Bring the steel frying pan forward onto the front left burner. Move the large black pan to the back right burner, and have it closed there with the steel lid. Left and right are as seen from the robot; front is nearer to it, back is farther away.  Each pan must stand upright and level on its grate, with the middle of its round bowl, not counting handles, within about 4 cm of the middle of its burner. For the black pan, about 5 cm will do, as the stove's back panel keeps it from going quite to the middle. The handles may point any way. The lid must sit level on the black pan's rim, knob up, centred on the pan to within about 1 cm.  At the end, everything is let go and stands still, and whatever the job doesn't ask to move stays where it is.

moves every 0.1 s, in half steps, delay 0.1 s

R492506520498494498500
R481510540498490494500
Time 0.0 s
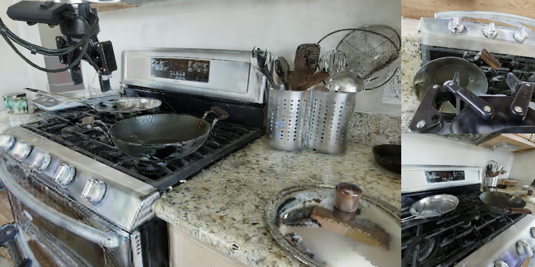C518 R439525399498599517413490549088e397423283

R464520581496480488500
R453526615494472484500
R445532645492468482500
R438536663490466482500
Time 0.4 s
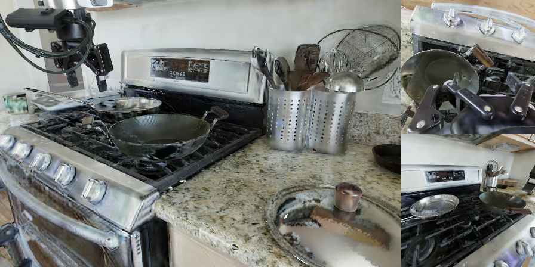C518 R433528410504599515407498537088e400421293

R436534675490462482489
R436530681488458480489
R436524683489456478476
R436520685489454478486
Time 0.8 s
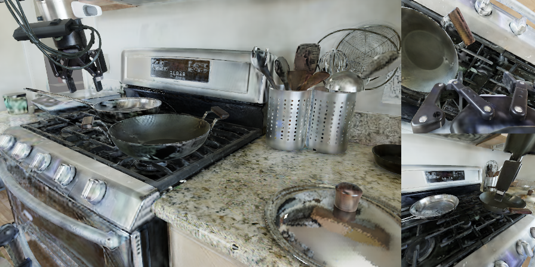C518 R422531433513598513402511515076e408420315

R436518681487454476471
R436518679487454476481
R436524679487456476474
R436532679487458476480
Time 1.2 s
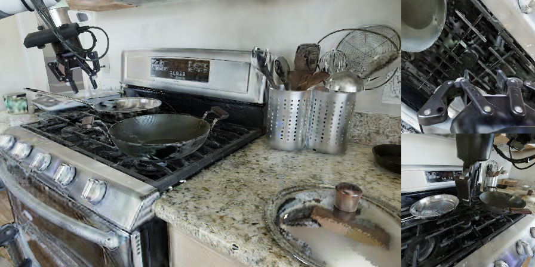C518 R411533456523596513404525488047e414427338

R438548675488466480489
R442562673490474484500
R450572661492480486500
R458578651492482488500
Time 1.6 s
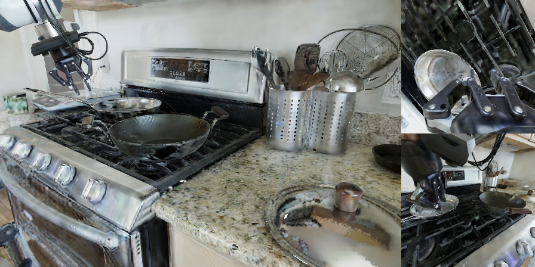C518 R400540478529595514410532472036e415441359

R471566623492484488500
R482552602494488490500
R494528568496492492500
R505508544498496494500
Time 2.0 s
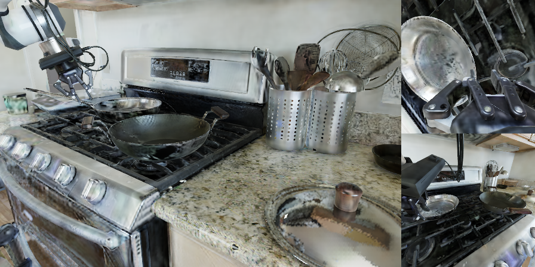C518 R394551492531594514412534465036e411455372

R511496526498496494500
R514490516498498494500
R514490510498498494500
R512494508498498494500
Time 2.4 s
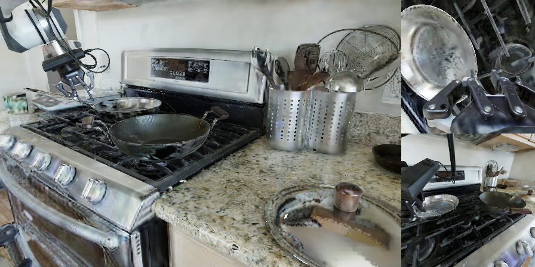C518 R394551495530594514412534465036e410459375

R508498506498498494500
R506500504
R502502504
hold
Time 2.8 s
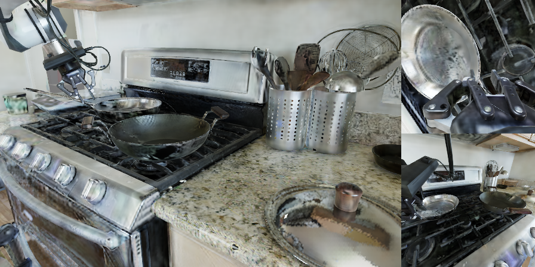C518 R395550495533593514414535464036e410460375

hold
hold
hold
hold
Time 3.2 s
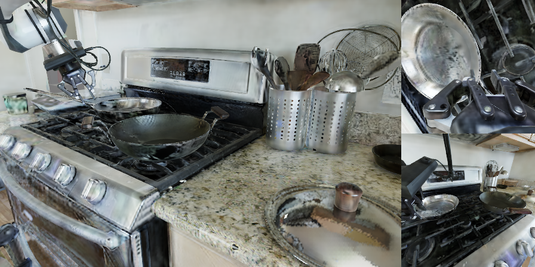C518 R395550496533593513414536464036e409461376

hold
R510520502
R518542508
R524562513
R526574517
R520568520
R514558520504498504500
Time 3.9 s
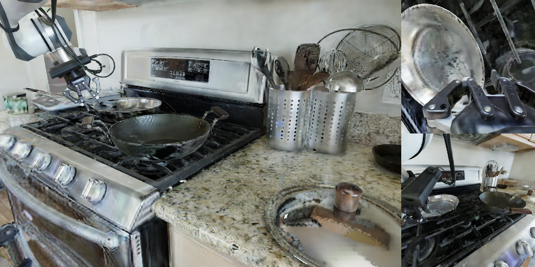C518 R399558496535593511414536464036e410464377

R506536518506498504500
R500516516506498504500
R498504514506498504500
R496500512504498504500
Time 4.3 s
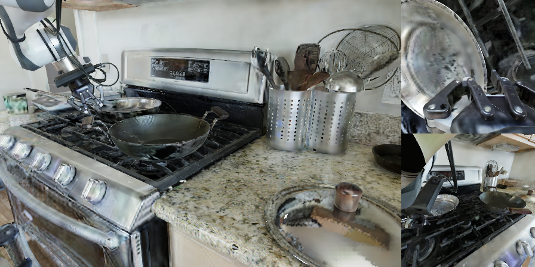C518 R401564497535593512414536464036e410467379

R496500512504498504464
R496502510504498504464
R496504508504500504466
R498504504502500502476
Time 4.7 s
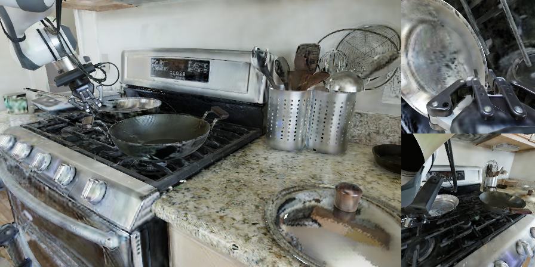C518 R400563498534593513414536464019e410467379

R502504502502500502486
R502504500500500502494
R502502500500500502494
R500502498500500502494
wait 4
R500490498
R500476498
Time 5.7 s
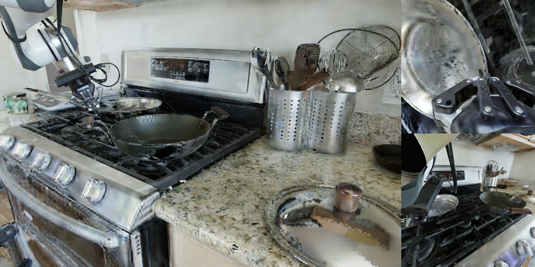C518 R400564498533593514414536464006e411468379

R500464498
R498454496
R496454496
R494456496
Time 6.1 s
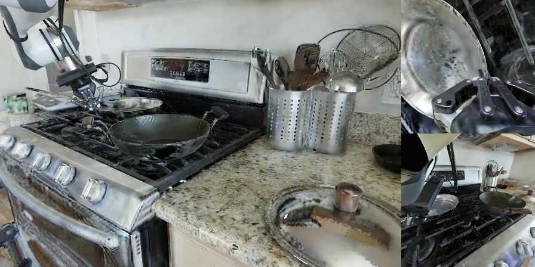C518 R401563499532594514414535464006e411468379

R492458494
R492460494
R492460494
R492460494
R494460494
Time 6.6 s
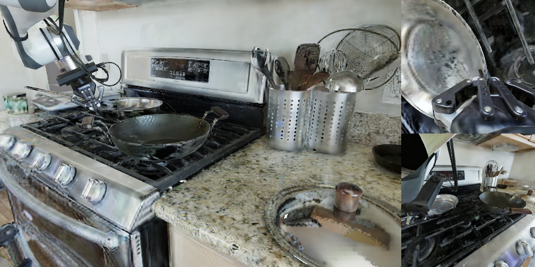C518 R401563499532594514414535464006e412467379

R498464494
R504470494
R506482496
R506492496
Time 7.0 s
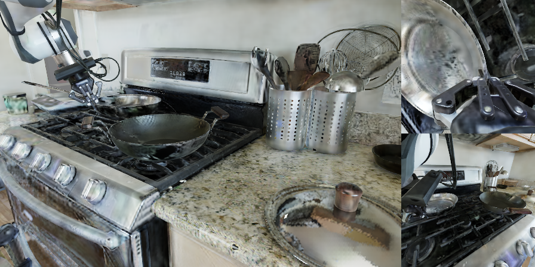C518 R400558499531594514413534464006e411465378

R504502498
R502506498
R504506500
R504502502
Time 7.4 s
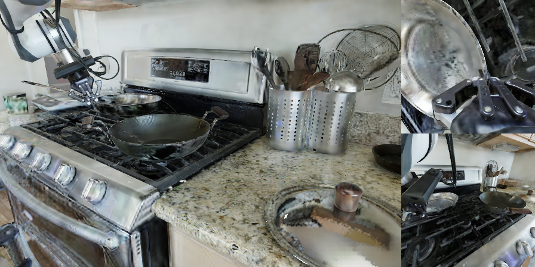C518 R400558498532594513414535463006e411465378

R502500504
R500498504
R500498504
R500498504
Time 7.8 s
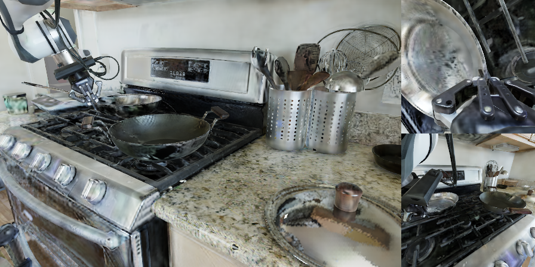C518 R401558498533594513414535463006e411465377

R500498504
R500498504
R500500504
R498500504
R498500504
R498500504
R496500490502490500495
R495500478502480500495
R493498450502460500495
R496494428500444498495
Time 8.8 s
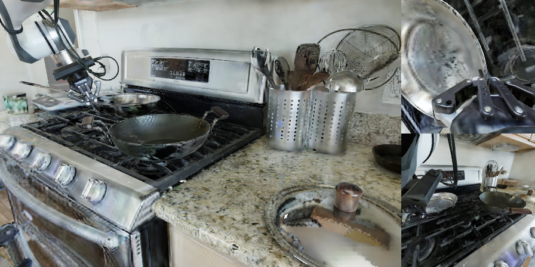C518 R399558498531594516415535460006e411462376

R498490410500434496495
R498486398500430496495
R495484394500428498495
R493484394500426498495
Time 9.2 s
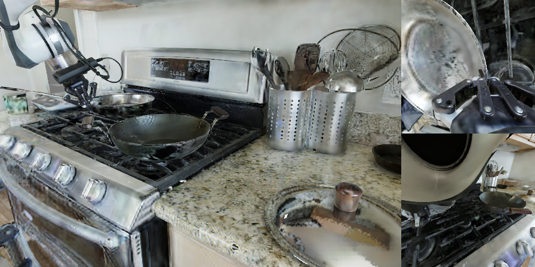C518 R398559488524593527433536435006e417450368

R490484402500426498495
R490484410500426498495
R484484420500426500495
R480482427502424500495
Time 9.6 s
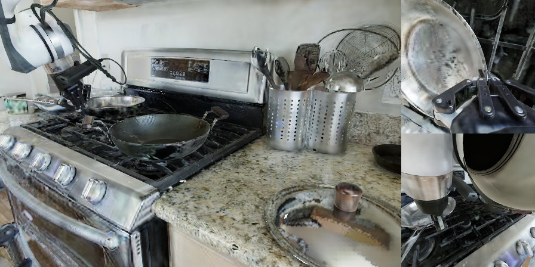C518 R397559477516594532457535417006e421442360

R473482437504426500495
R467482443504426502495
R459484451504436502495
R453486459506444504495
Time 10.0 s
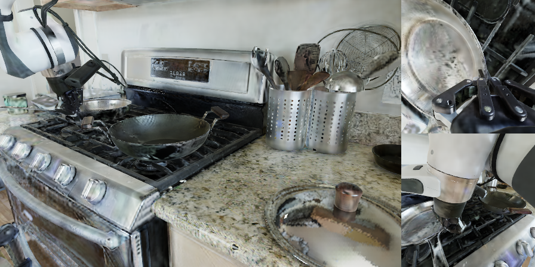C518 R396561467505594534489534407006e426438354

R447492471506460506495
R444498479506470506494
R454504489504480506495
R464510495504486504495
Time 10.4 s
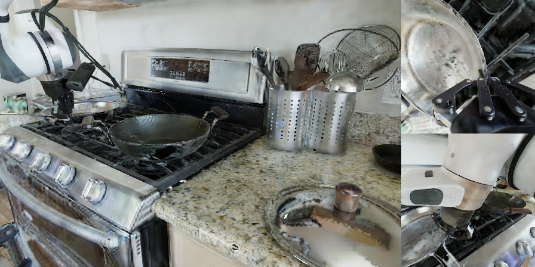C518 R391562462497594535507535407006e428437353

R472508497502490504495
R476508499502492504495
R476506501502494504495
R478506501502494504495
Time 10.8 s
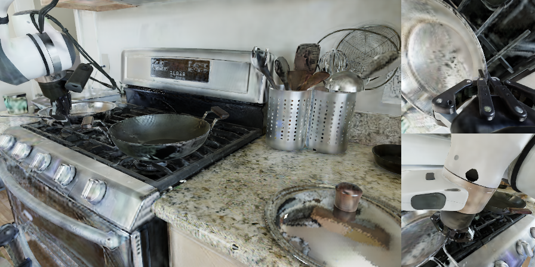C518 R390563461497593536509536407006e428437353

R476506501502494504495
R476506501502494504495
R478506501500494504531
R484504504500496504531
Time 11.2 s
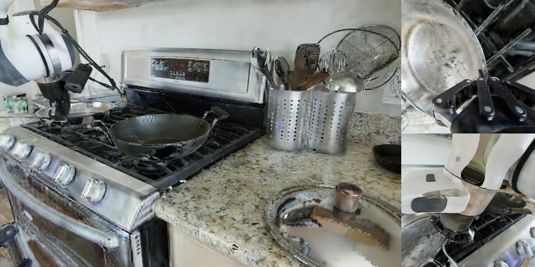C518 R388563461495593536510537408007e427437353

R490502504500498502529
R498504504500500502520
R502506502498500502511
R504506502
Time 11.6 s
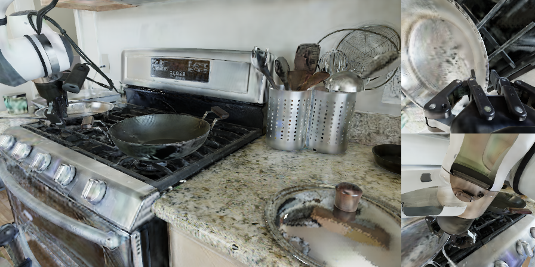C518 R387563461494593537511537408036e427437353

R504506502
R504504502
hold
hold
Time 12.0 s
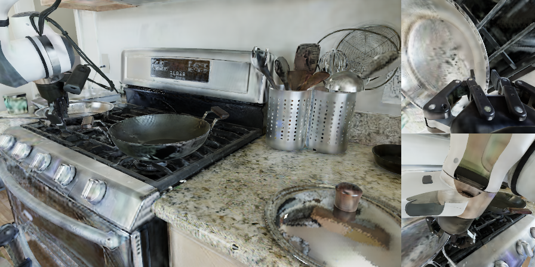C518 R387563462494593536511537408036e428438354

hold
hold
hold
hold
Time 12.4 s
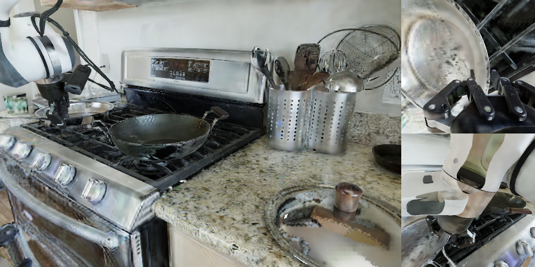C518 R387563462493593536511537408036e429438354

hold
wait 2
R502476490
R504454480
R517410462
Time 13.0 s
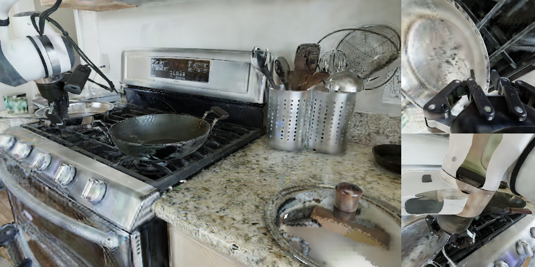C518 R386562462492593536510536407036e429436351

R531376445
R580376432494522502500
R626394425488542506500
R666430428482558512500
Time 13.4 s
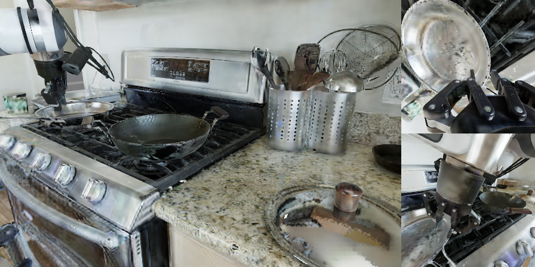C518 R389545459487593534503535406036e429430342

R688456436478566515500
R693472443476568517500
R687474446478568519500
R671476450477568521500
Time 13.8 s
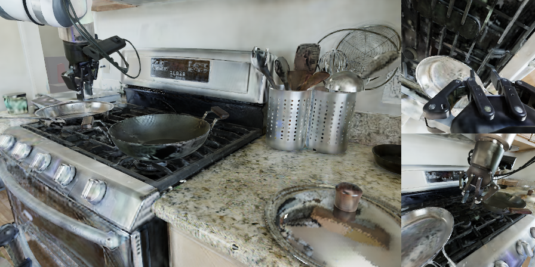C518 R415537450484595527469522408036e425423328

R657474454477570523500
R643476453475574525500
R637478455473582529500
R635482451471586531500
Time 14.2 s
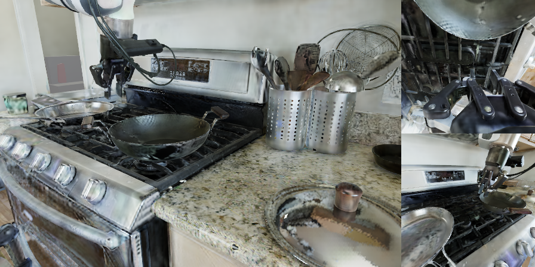C518 R438536443478595522437503422036e425422325

R635484451471588533500
R631488449471588537500
R629492449471588539500
R623496449471588541500
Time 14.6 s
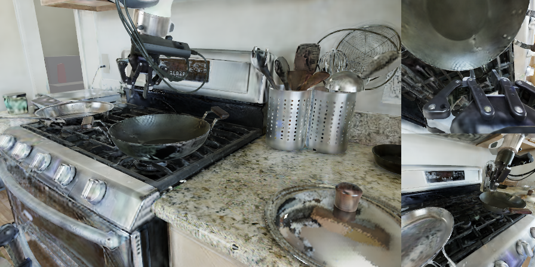C518 R461534433469593519411479460036e432424323

R617500451471588541500
R615506447473584537500
R617510441473578535500
R624522425475568531500
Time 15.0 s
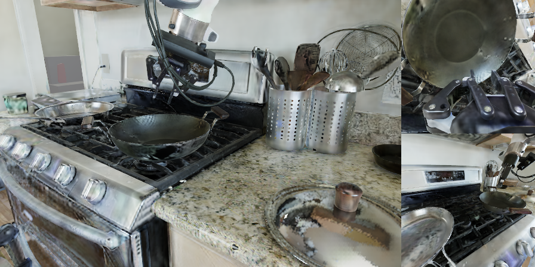C518 R478535424459589522409458501036e442426320

R630532411479560528500
R624544403481554526500
R614550399481550524500
R590544418484542520500
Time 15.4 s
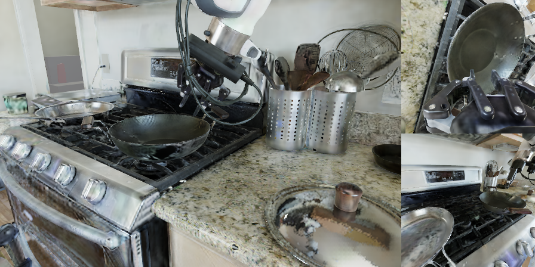C518 R496541410455585527419448528036e450429317

R568536436484534516500
R541520465488522510500
R522510483488514504500
R512502490490510502500
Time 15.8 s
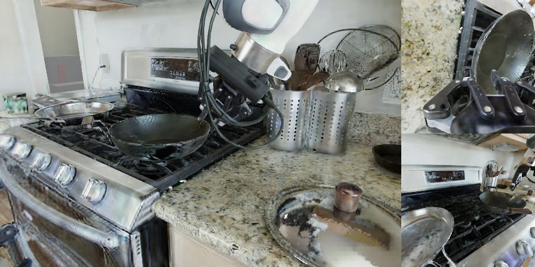C518 R504545403452582530427444538036e456432314

R510502490490508500500
R508502490490506500500
R508502490490506500500
R508502490490506500500
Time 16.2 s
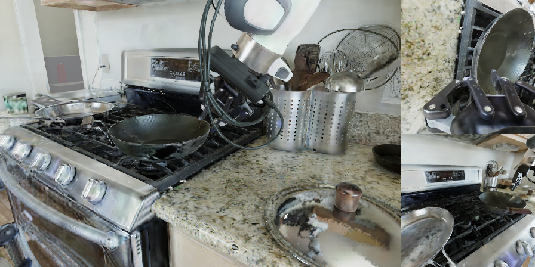C518 R504545403452582530427443539036e456432314

R508504490492502498500
R506504492494500498500
R502502494
hold
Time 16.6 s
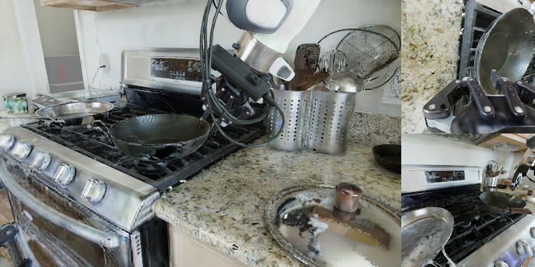C518 R505545402453583528428445542036e456432314

hold
hold
R492518504
R484536510
R474554517
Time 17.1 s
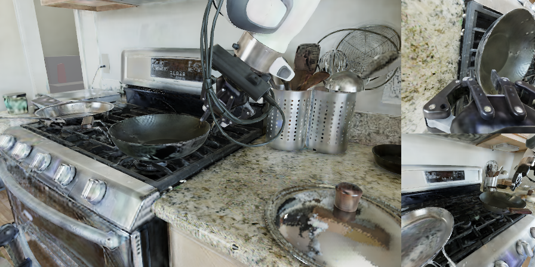C518 R505546402453584527428445543036e456432315

R467572521
R469576523
R471572521
R478560517
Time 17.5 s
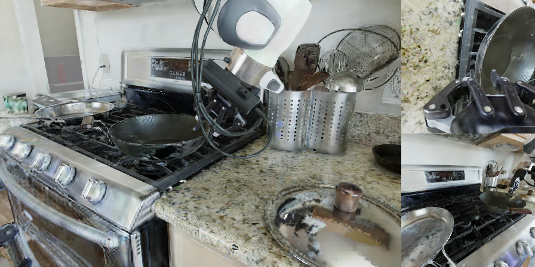C518 R500553404451583526428445542036e458434316

R482552516
R490536510
R496526506
R500518504
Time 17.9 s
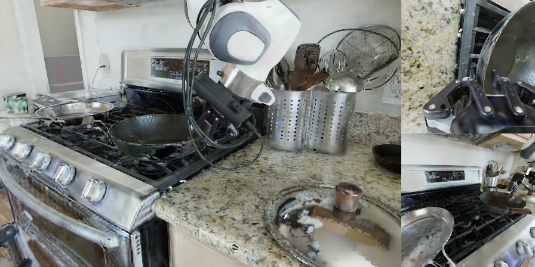C518 R497559406451583526428444542036e460436318

R502514502
R502514502502502496464
R502514502502502496464
R500512502502502496466
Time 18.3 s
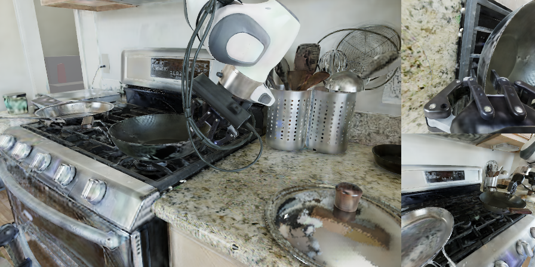C518 R497559406452583527428445542029e461436318

R498508502502500498476
R498504502500500500486
R496500502500498502491
R496498502500500502491
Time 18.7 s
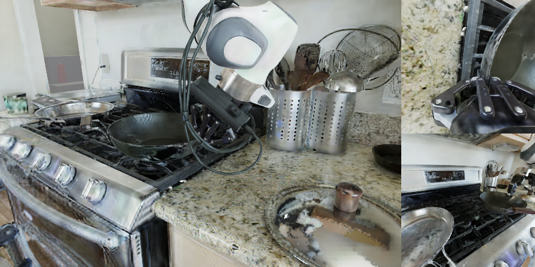C518 R498561406454584527427446543009e461436318

R496498502500500502491
R496498502
R496498502
R496498502
R496498502
R496484502
R496470502
R496460502
R498448500
R500448500
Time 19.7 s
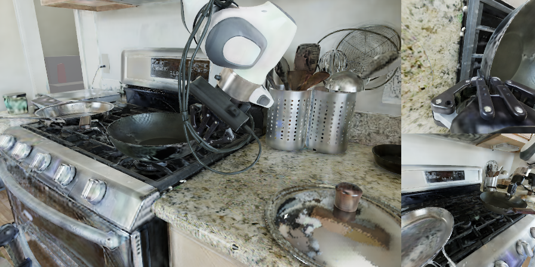C518 R497561407453584527427446542008e460436318

R502450498
R504452498
R504454498
R504454498
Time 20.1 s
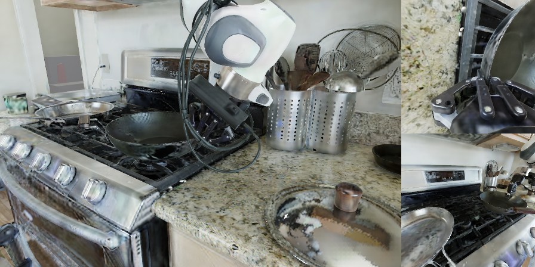C518 R497560407453584527427446542008e460435318

R504454498
R504458500
R504468502
R502482504
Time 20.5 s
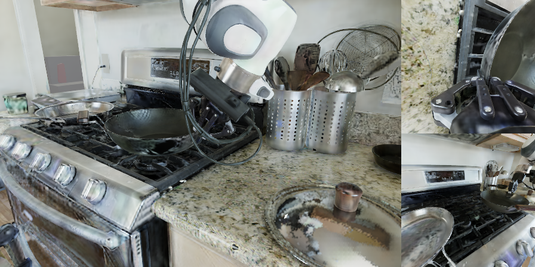C518 R497556406453585526427447543008e458434317

R500494504
R500504504
R500506504
R500508502
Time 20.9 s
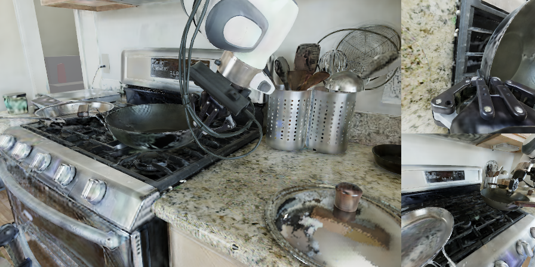C518 R497554406453584527428446543008e456433317

R500508502
R500508502
R500506502
R502504502
R504502502
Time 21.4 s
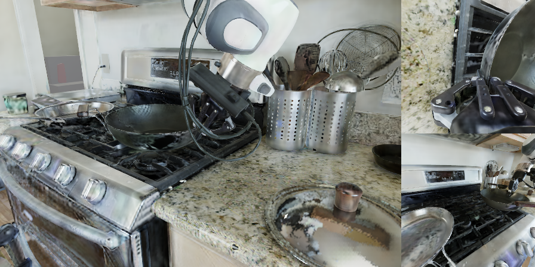C518 R496554406452584527428445543008e457433317

R504500502
R504500502
R504500502
R502498504502510498491
R500498506500520498491
R494500506498540496491
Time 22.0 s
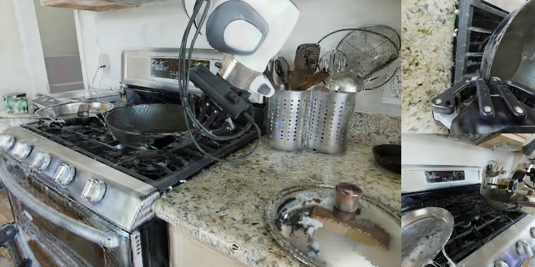C518 R497554407453583529429445544008e457433317

R486500500494554496491
R478500493488566496491
R472496489484570494491
R470494491484572494491
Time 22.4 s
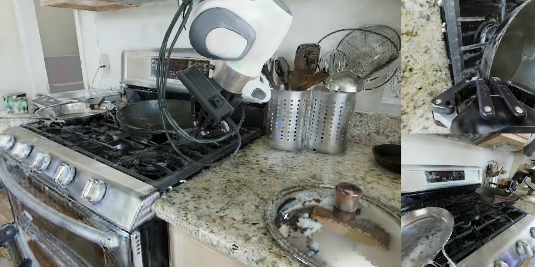C518 R497555411460582541443443559008e453431317

R470494493484572494491
R470496501484574494491
R472496509486574494491
R474496519488574494491
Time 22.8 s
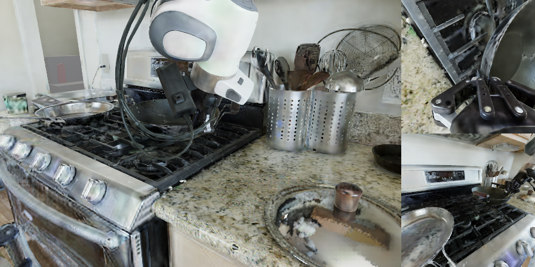C518 R492555414477583550472445579009e443426320

R477496527490574494491
R489496536490564494491
R499498542492554494491
R517500556494540494491
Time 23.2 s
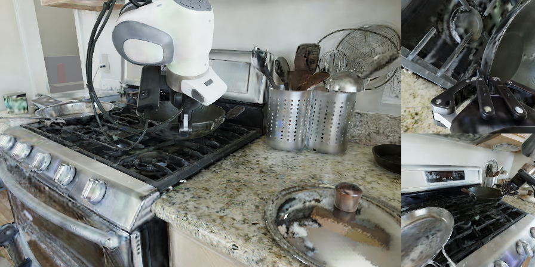C518 R488556420492585552496448585009e439426323

R530506571498530494491
R542510573498520492491
R552510573500514492491
R554506565500510492491
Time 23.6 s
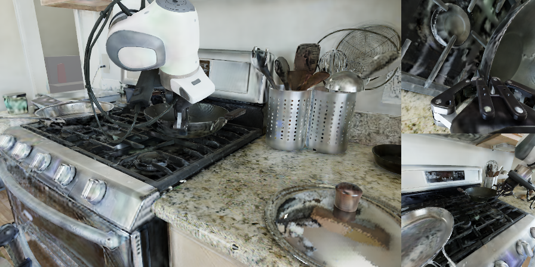C518 R489559429498586550509450586009e442428328

R555502559500506492491
R547502549500506490492
R539506539500504490492
R529504527500504490492
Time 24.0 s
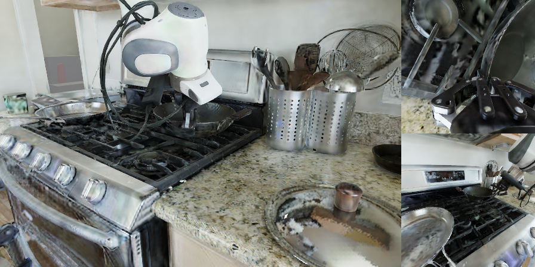C518 R494560435499586551510450586008e447432331

R522502517500502490492
R516500512498502490493
R514500508498502490493
R512500506498502490493
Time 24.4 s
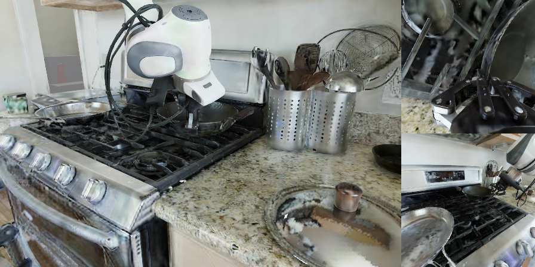C518 R495561436499586551510449585007e448433332

R512500506498502492493
R510500506498502492529
R508500504498500494529
R506500502500500496528
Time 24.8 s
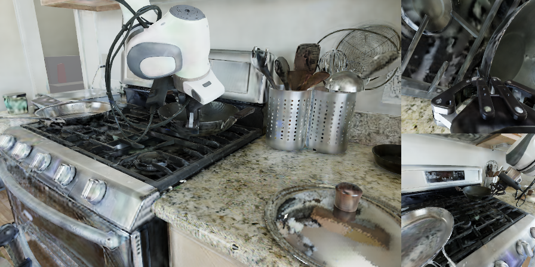C518 R497559438503586551509448585017e448433333

R498510492498500500519
R494514488498498502510
R492516488
R490514488
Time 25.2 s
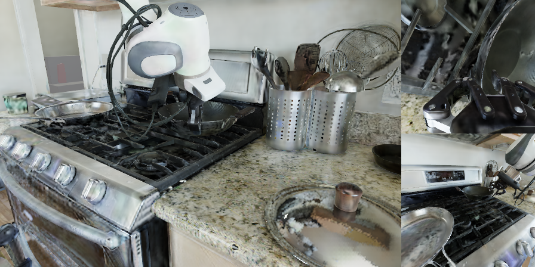C518 R497559438504585552509448585036e448433333

R492512490
R494506490
R496502492
R498500494
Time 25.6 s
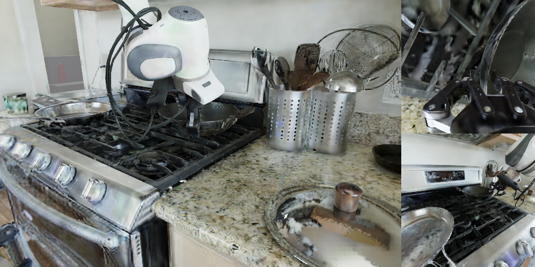C518 R497561438503586551510449585036e449434334

R500498496
R498496500
R498496500
R496496502
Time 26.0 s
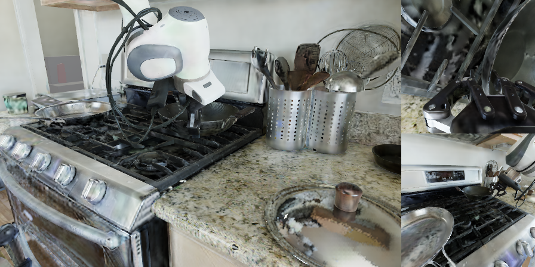C518 R497561437503586551509449586036e449434333

R498498500
hold
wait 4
R496478488
R497456476
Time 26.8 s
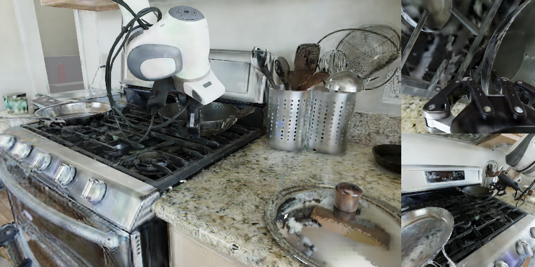C518 R497561437503586551509449586036e448432332

R497416450
R500382430
R536370419492506494500
R570372418484510488500
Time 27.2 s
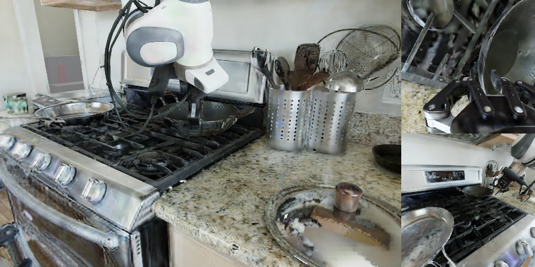C518 R498551432502586551508449586036e442428328

R612404427476514481500
R639434439472518479500
R654462438470520479505
R660478438471522477505
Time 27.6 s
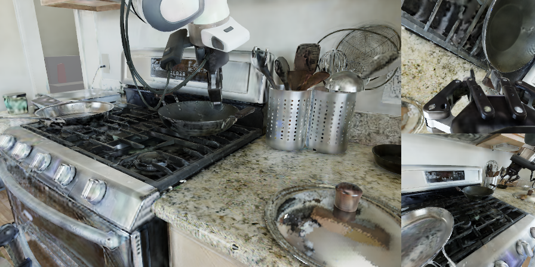C518 R514536419515591540506459591036e433423322

R652488424469522475517
R640496415465524471513
R624502403463524469523
R613506393463524467514
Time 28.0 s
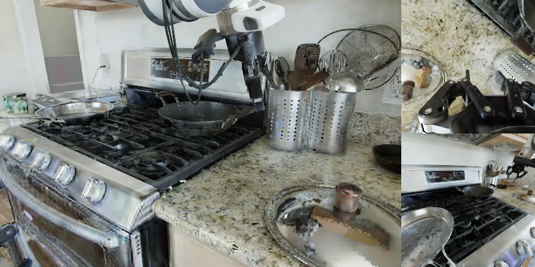C518 R537534402532593519510476597053e437424320

R595514382467522469518
R583522374471520473510
R557538369478516479505
R535550363486512484500
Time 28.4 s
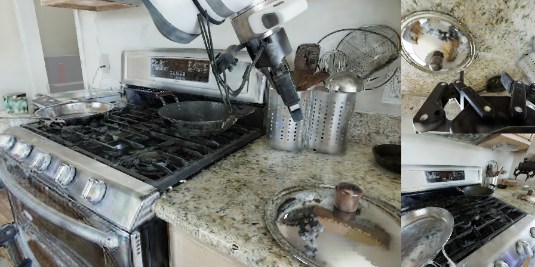C518 R553536376548588495519495598072e439425319

R513558370490508488500
R501558380496504488500
R496546410500502490500
R494534436502500492500
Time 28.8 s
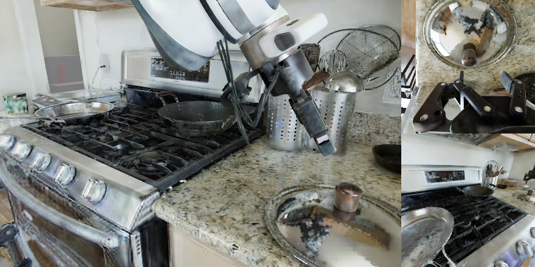C518 R556545353553584485523503597072e441425316

R495516476504500496500
R494504504506498496500
R496498520508498496500
R497496522508498496500
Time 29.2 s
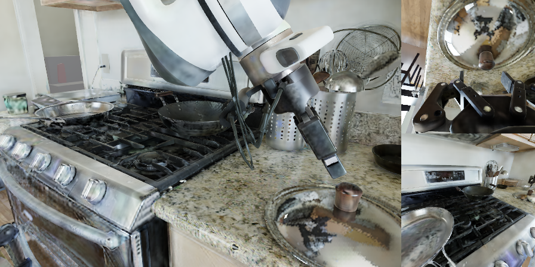C518 R555547348553583484524504597072e441425315

R497496522508498496500
R497498522508498496500
R496498518506498498500
R496500512
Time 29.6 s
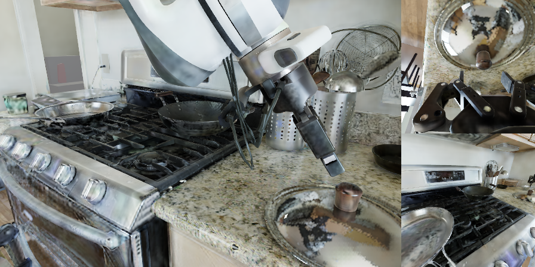C518 R555547349554583486524501597072e441425315

R498498506
hold
hold
hold
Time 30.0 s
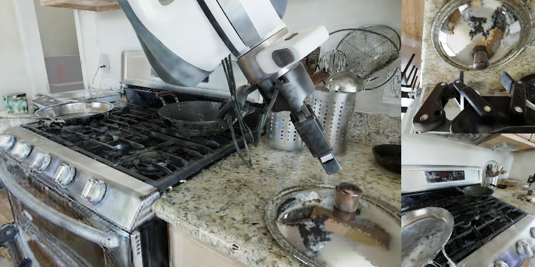C518 R555547350554583487523500597072e441425315

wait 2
R512518502
R522536503
R536558503
R550574503
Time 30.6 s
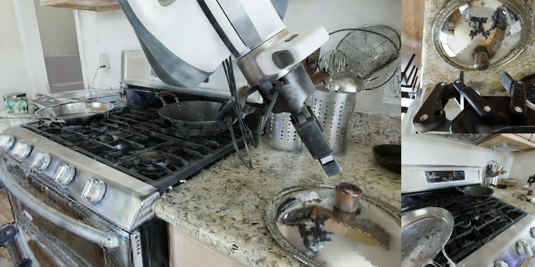C518 R555548350554583487524500597072e442425315

R560578503
R564576506
R560566507
R554556507
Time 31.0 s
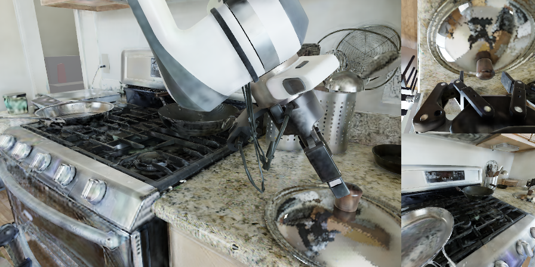C518 R559557348554583487524500597072e449429318

R542538509
R534524509
R526514511
R522510509
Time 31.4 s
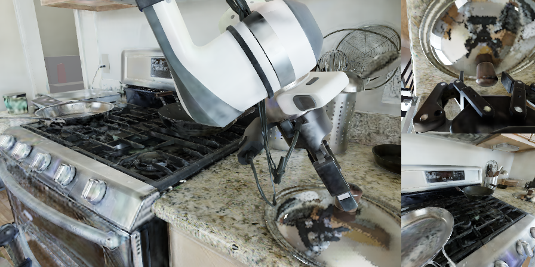C518 R563561348553583487524500597072e455432320

R520510508500498498460
R520512506500498498460
R516512506500498500460
R512510504500500500460
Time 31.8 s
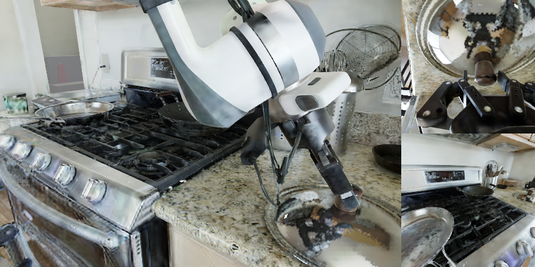C518 R564562349554583487523500597055e455433320

R508506504500500500460
R502502500500500500460
R498502500500500500460
R496502500500500500460
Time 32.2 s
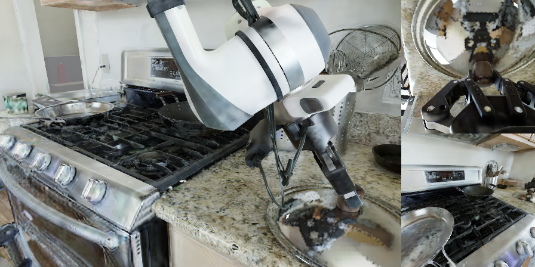C518 R565562350555583487523500597042e457434321

R496502498
R496502498
R496502498
R496502498
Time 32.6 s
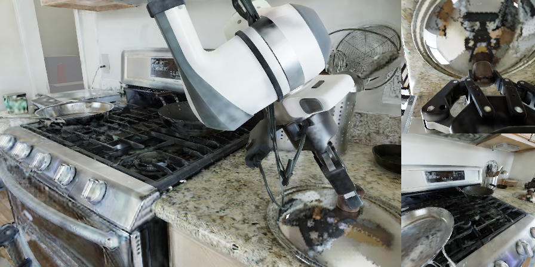C518 R565562350555583487523500597042e457434321

R496488500
R496474498
R496454498
R496436498
R496426498
R492420498
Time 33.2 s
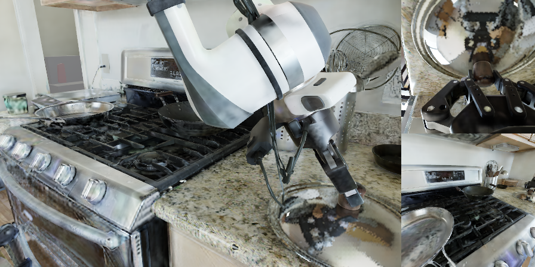C518 R566560350555583488524499597042e456433321

R488434494
R484448490
R484462486
R486468486494500502490
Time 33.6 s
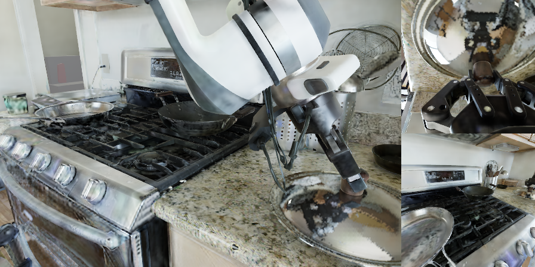C518 R567555351555583489523497597042e453432320

R486468486494500502490
R488468486
R490468490
R492476492
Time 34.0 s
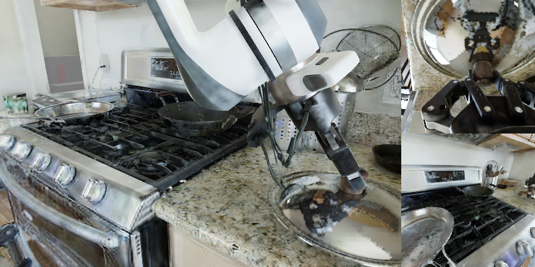C518 R566553350555583487524499597042e452430319

R494486494
R496498496
R500504500
R504506502
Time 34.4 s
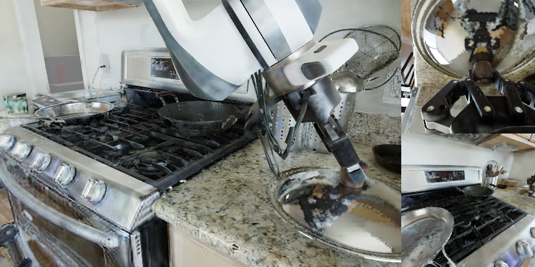C518 R565551349555583487523500597042e449429318

R506506504
R506504504
R506504504
R506504502
R506504502
R506504502
R506504502
R508502504
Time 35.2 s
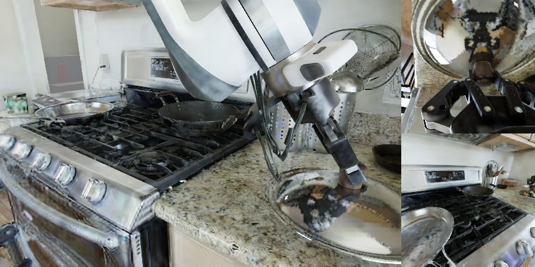C518 R564551349554583487523501597042e449429318

R508500504
R506500502
R504500502
hold
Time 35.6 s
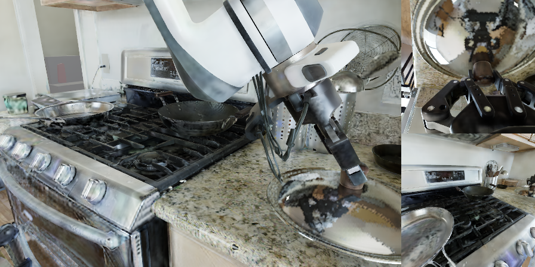C518 R565552349554583487523500597042e450429318

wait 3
R486488514502496500490
R471478527502490500490
R443456555502480500490
R414436574500470500490
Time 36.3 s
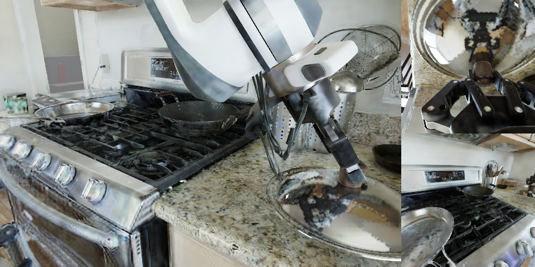C518 R565551352555583488521500598042e449429318

R386418587500464500490
R370406591500460500490
R360404591500458500490
R356406587498456500490
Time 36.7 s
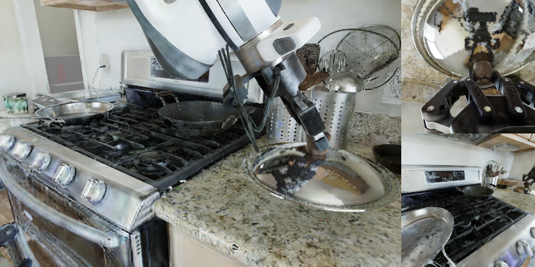C518 R553541367556583499504499600042e440425317

R352416585498454500490
R352426585498454500490
R350438584500452500490
R352448587500452498490
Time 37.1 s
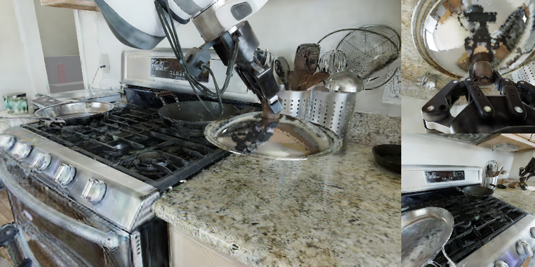C518 R535529384555583511481499598042e425420313

R350460588500450498490
R352470589500450498490
R354480591500450498490
R358488595500448498490
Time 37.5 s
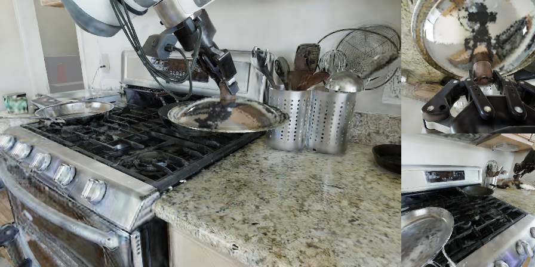C518 R512524402549583526455499589042e415419309

R371494605500448498490
R383496615500448498490
R413500632500458500490
R440504649500468500490
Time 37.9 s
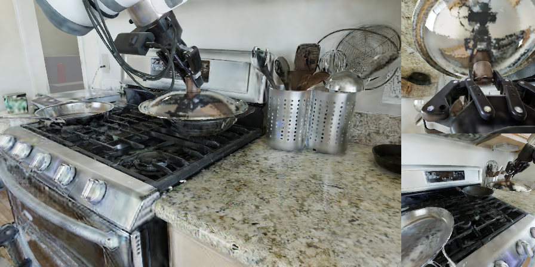C518 R495523417543583536436500577042e414419309

R476508667502478500490
R502512678500482500490
R518520668500486500490
R526524655498488500490
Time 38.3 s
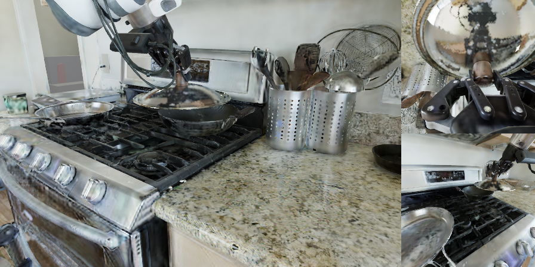C518 R488523439538582542427499568042e420421319

R531532625496492498490
R534536599496494498490
R534540573496496496490
R535540555496498496490
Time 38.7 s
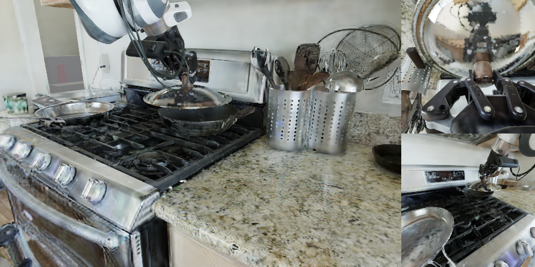C518 R492528458535583544424497565042e430427334

R525528535
R518514520
R510502512
R504496506
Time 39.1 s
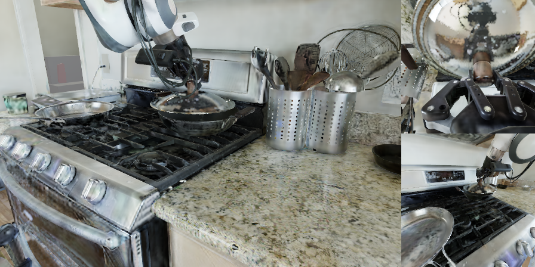C518 R495532462534583544423498564042e434430339

R502494502
R502496500
hold
hold
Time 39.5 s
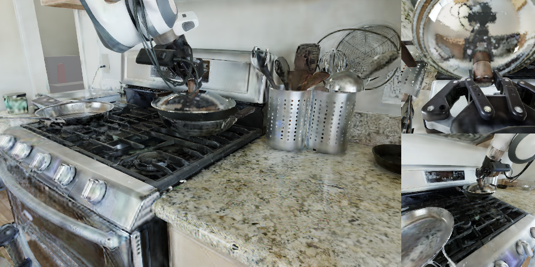C518 R495531463535583544423499564042e434430339

hold
hold
hold
hold
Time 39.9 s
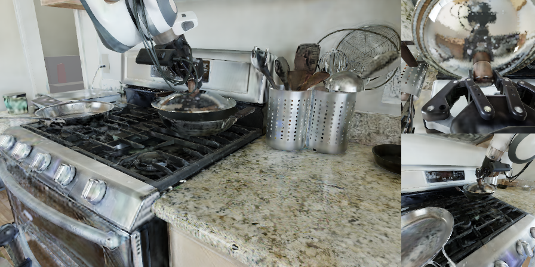C518 R495531462536583543424500565042e434430339

R504510502
R506520506
R510528512
R514532520
R517526528
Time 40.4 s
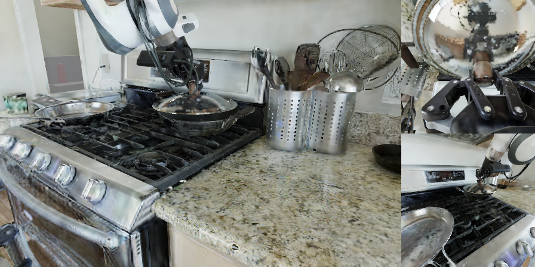C518 R496533462537583542424500565042e435431340

R519518534
R515516530
R511516524
R508520518
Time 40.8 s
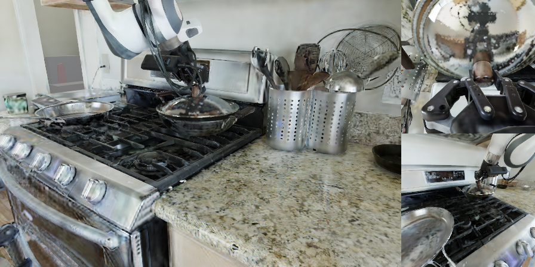C518 R498536465537583542424500565042e437433344

R504522512
R502518510
R500514510
R500510508
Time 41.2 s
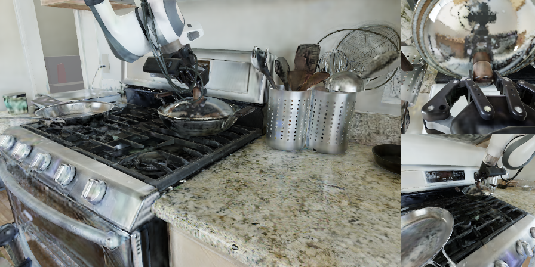C518 R499538466537583542424501565042e437434345

R500510508
R500510506
R500510506
R500508506
R500508504
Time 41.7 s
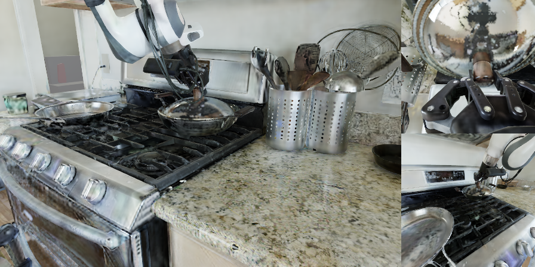C518 R499538467537583542424500565042e438435345

R500506502
R500504502
R498504500
R498504500
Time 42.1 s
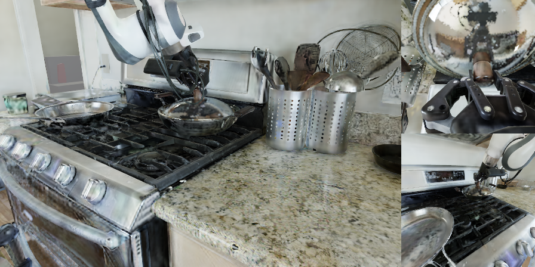C518 R499538467536583543424500565042e438435346

R498504500
R498504500
R498504500
R498504500
R498504500
R498504500
R498504500500498500531
R498504500500498500531
R498504500500500500531
R500500498500500500523
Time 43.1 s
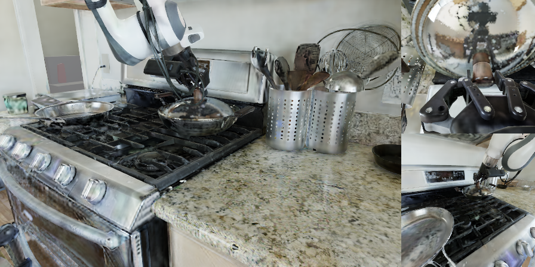C518 R499539467536583543424499565053e438435346

R502492498500500500515
R504488498500500498505
R504488496
R502490496
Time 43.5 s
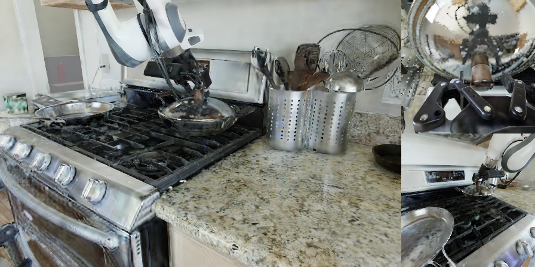C518 R499540468536583544423499564072e438436346

R502492494
R500494494
R500496494
R500498492
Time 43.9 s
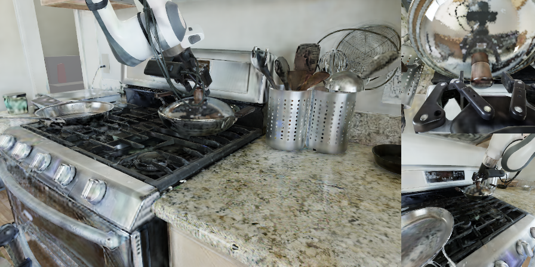C518 R499539468536582544423499564072e438435346

R500500492
R488480482498500500504
R479460471
R463428453498502502512
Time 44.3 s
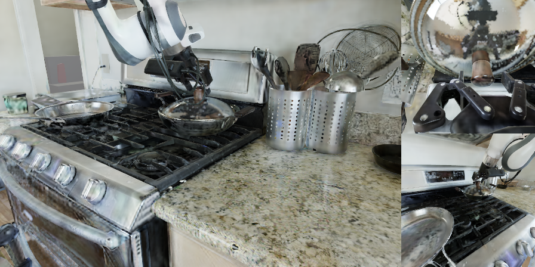C518 R499537467536582544423500564076e437434344

R449402437498502502508
R448406435498502504510
R452418435
R465454449496502506500
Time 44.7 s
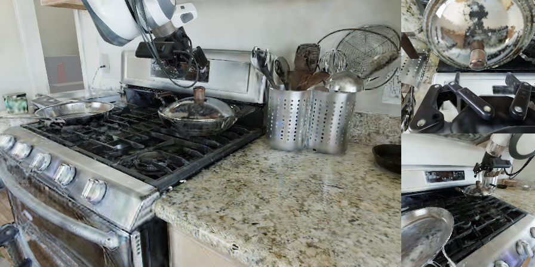C518 R495524463537581545423500564086e432428337

R477484465496502506500
R486504480498502506500
R492512490498502506500
R494512494
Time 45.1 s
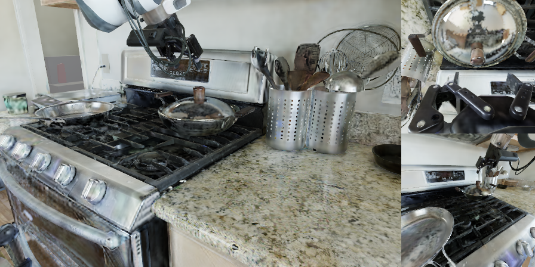C518 R492519458538582544423501564087e427425331

R496508496
R496506498
hold
hold
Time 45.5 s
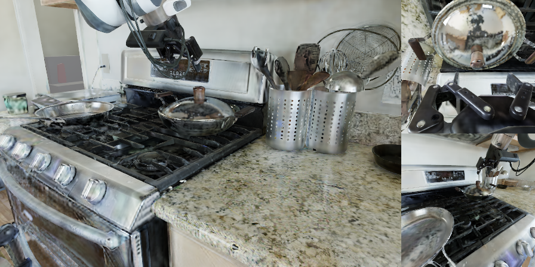C518 R491520457536583543424499565087e428425331

hold
hold
hold
hold
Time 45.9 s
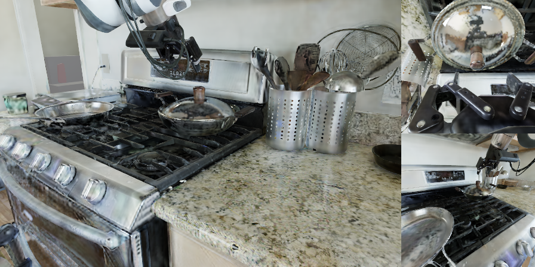C518 R491520457536583543424499565087e428425331

hold
hold
hold
hold
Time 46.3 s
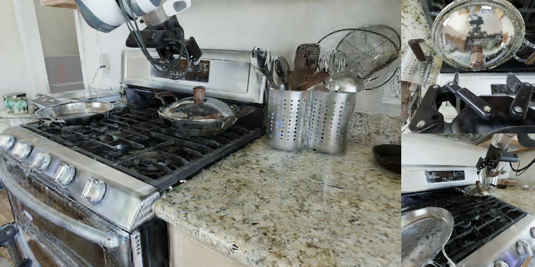C518 R491520457536583543424499565087e428425331

hold
hold
hold
hold
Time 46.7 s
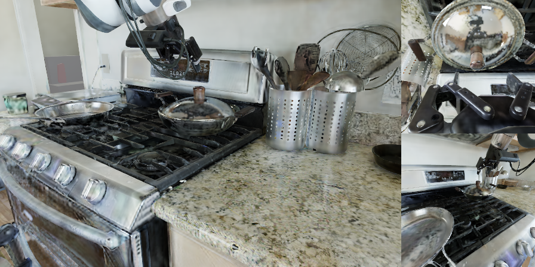C518 R491520457536583543424499565087e428425331

hold
hold
hold
hold
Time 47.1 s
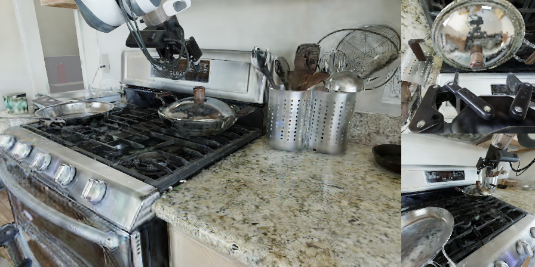C518 R491520457536583543424499565087e428425331

done
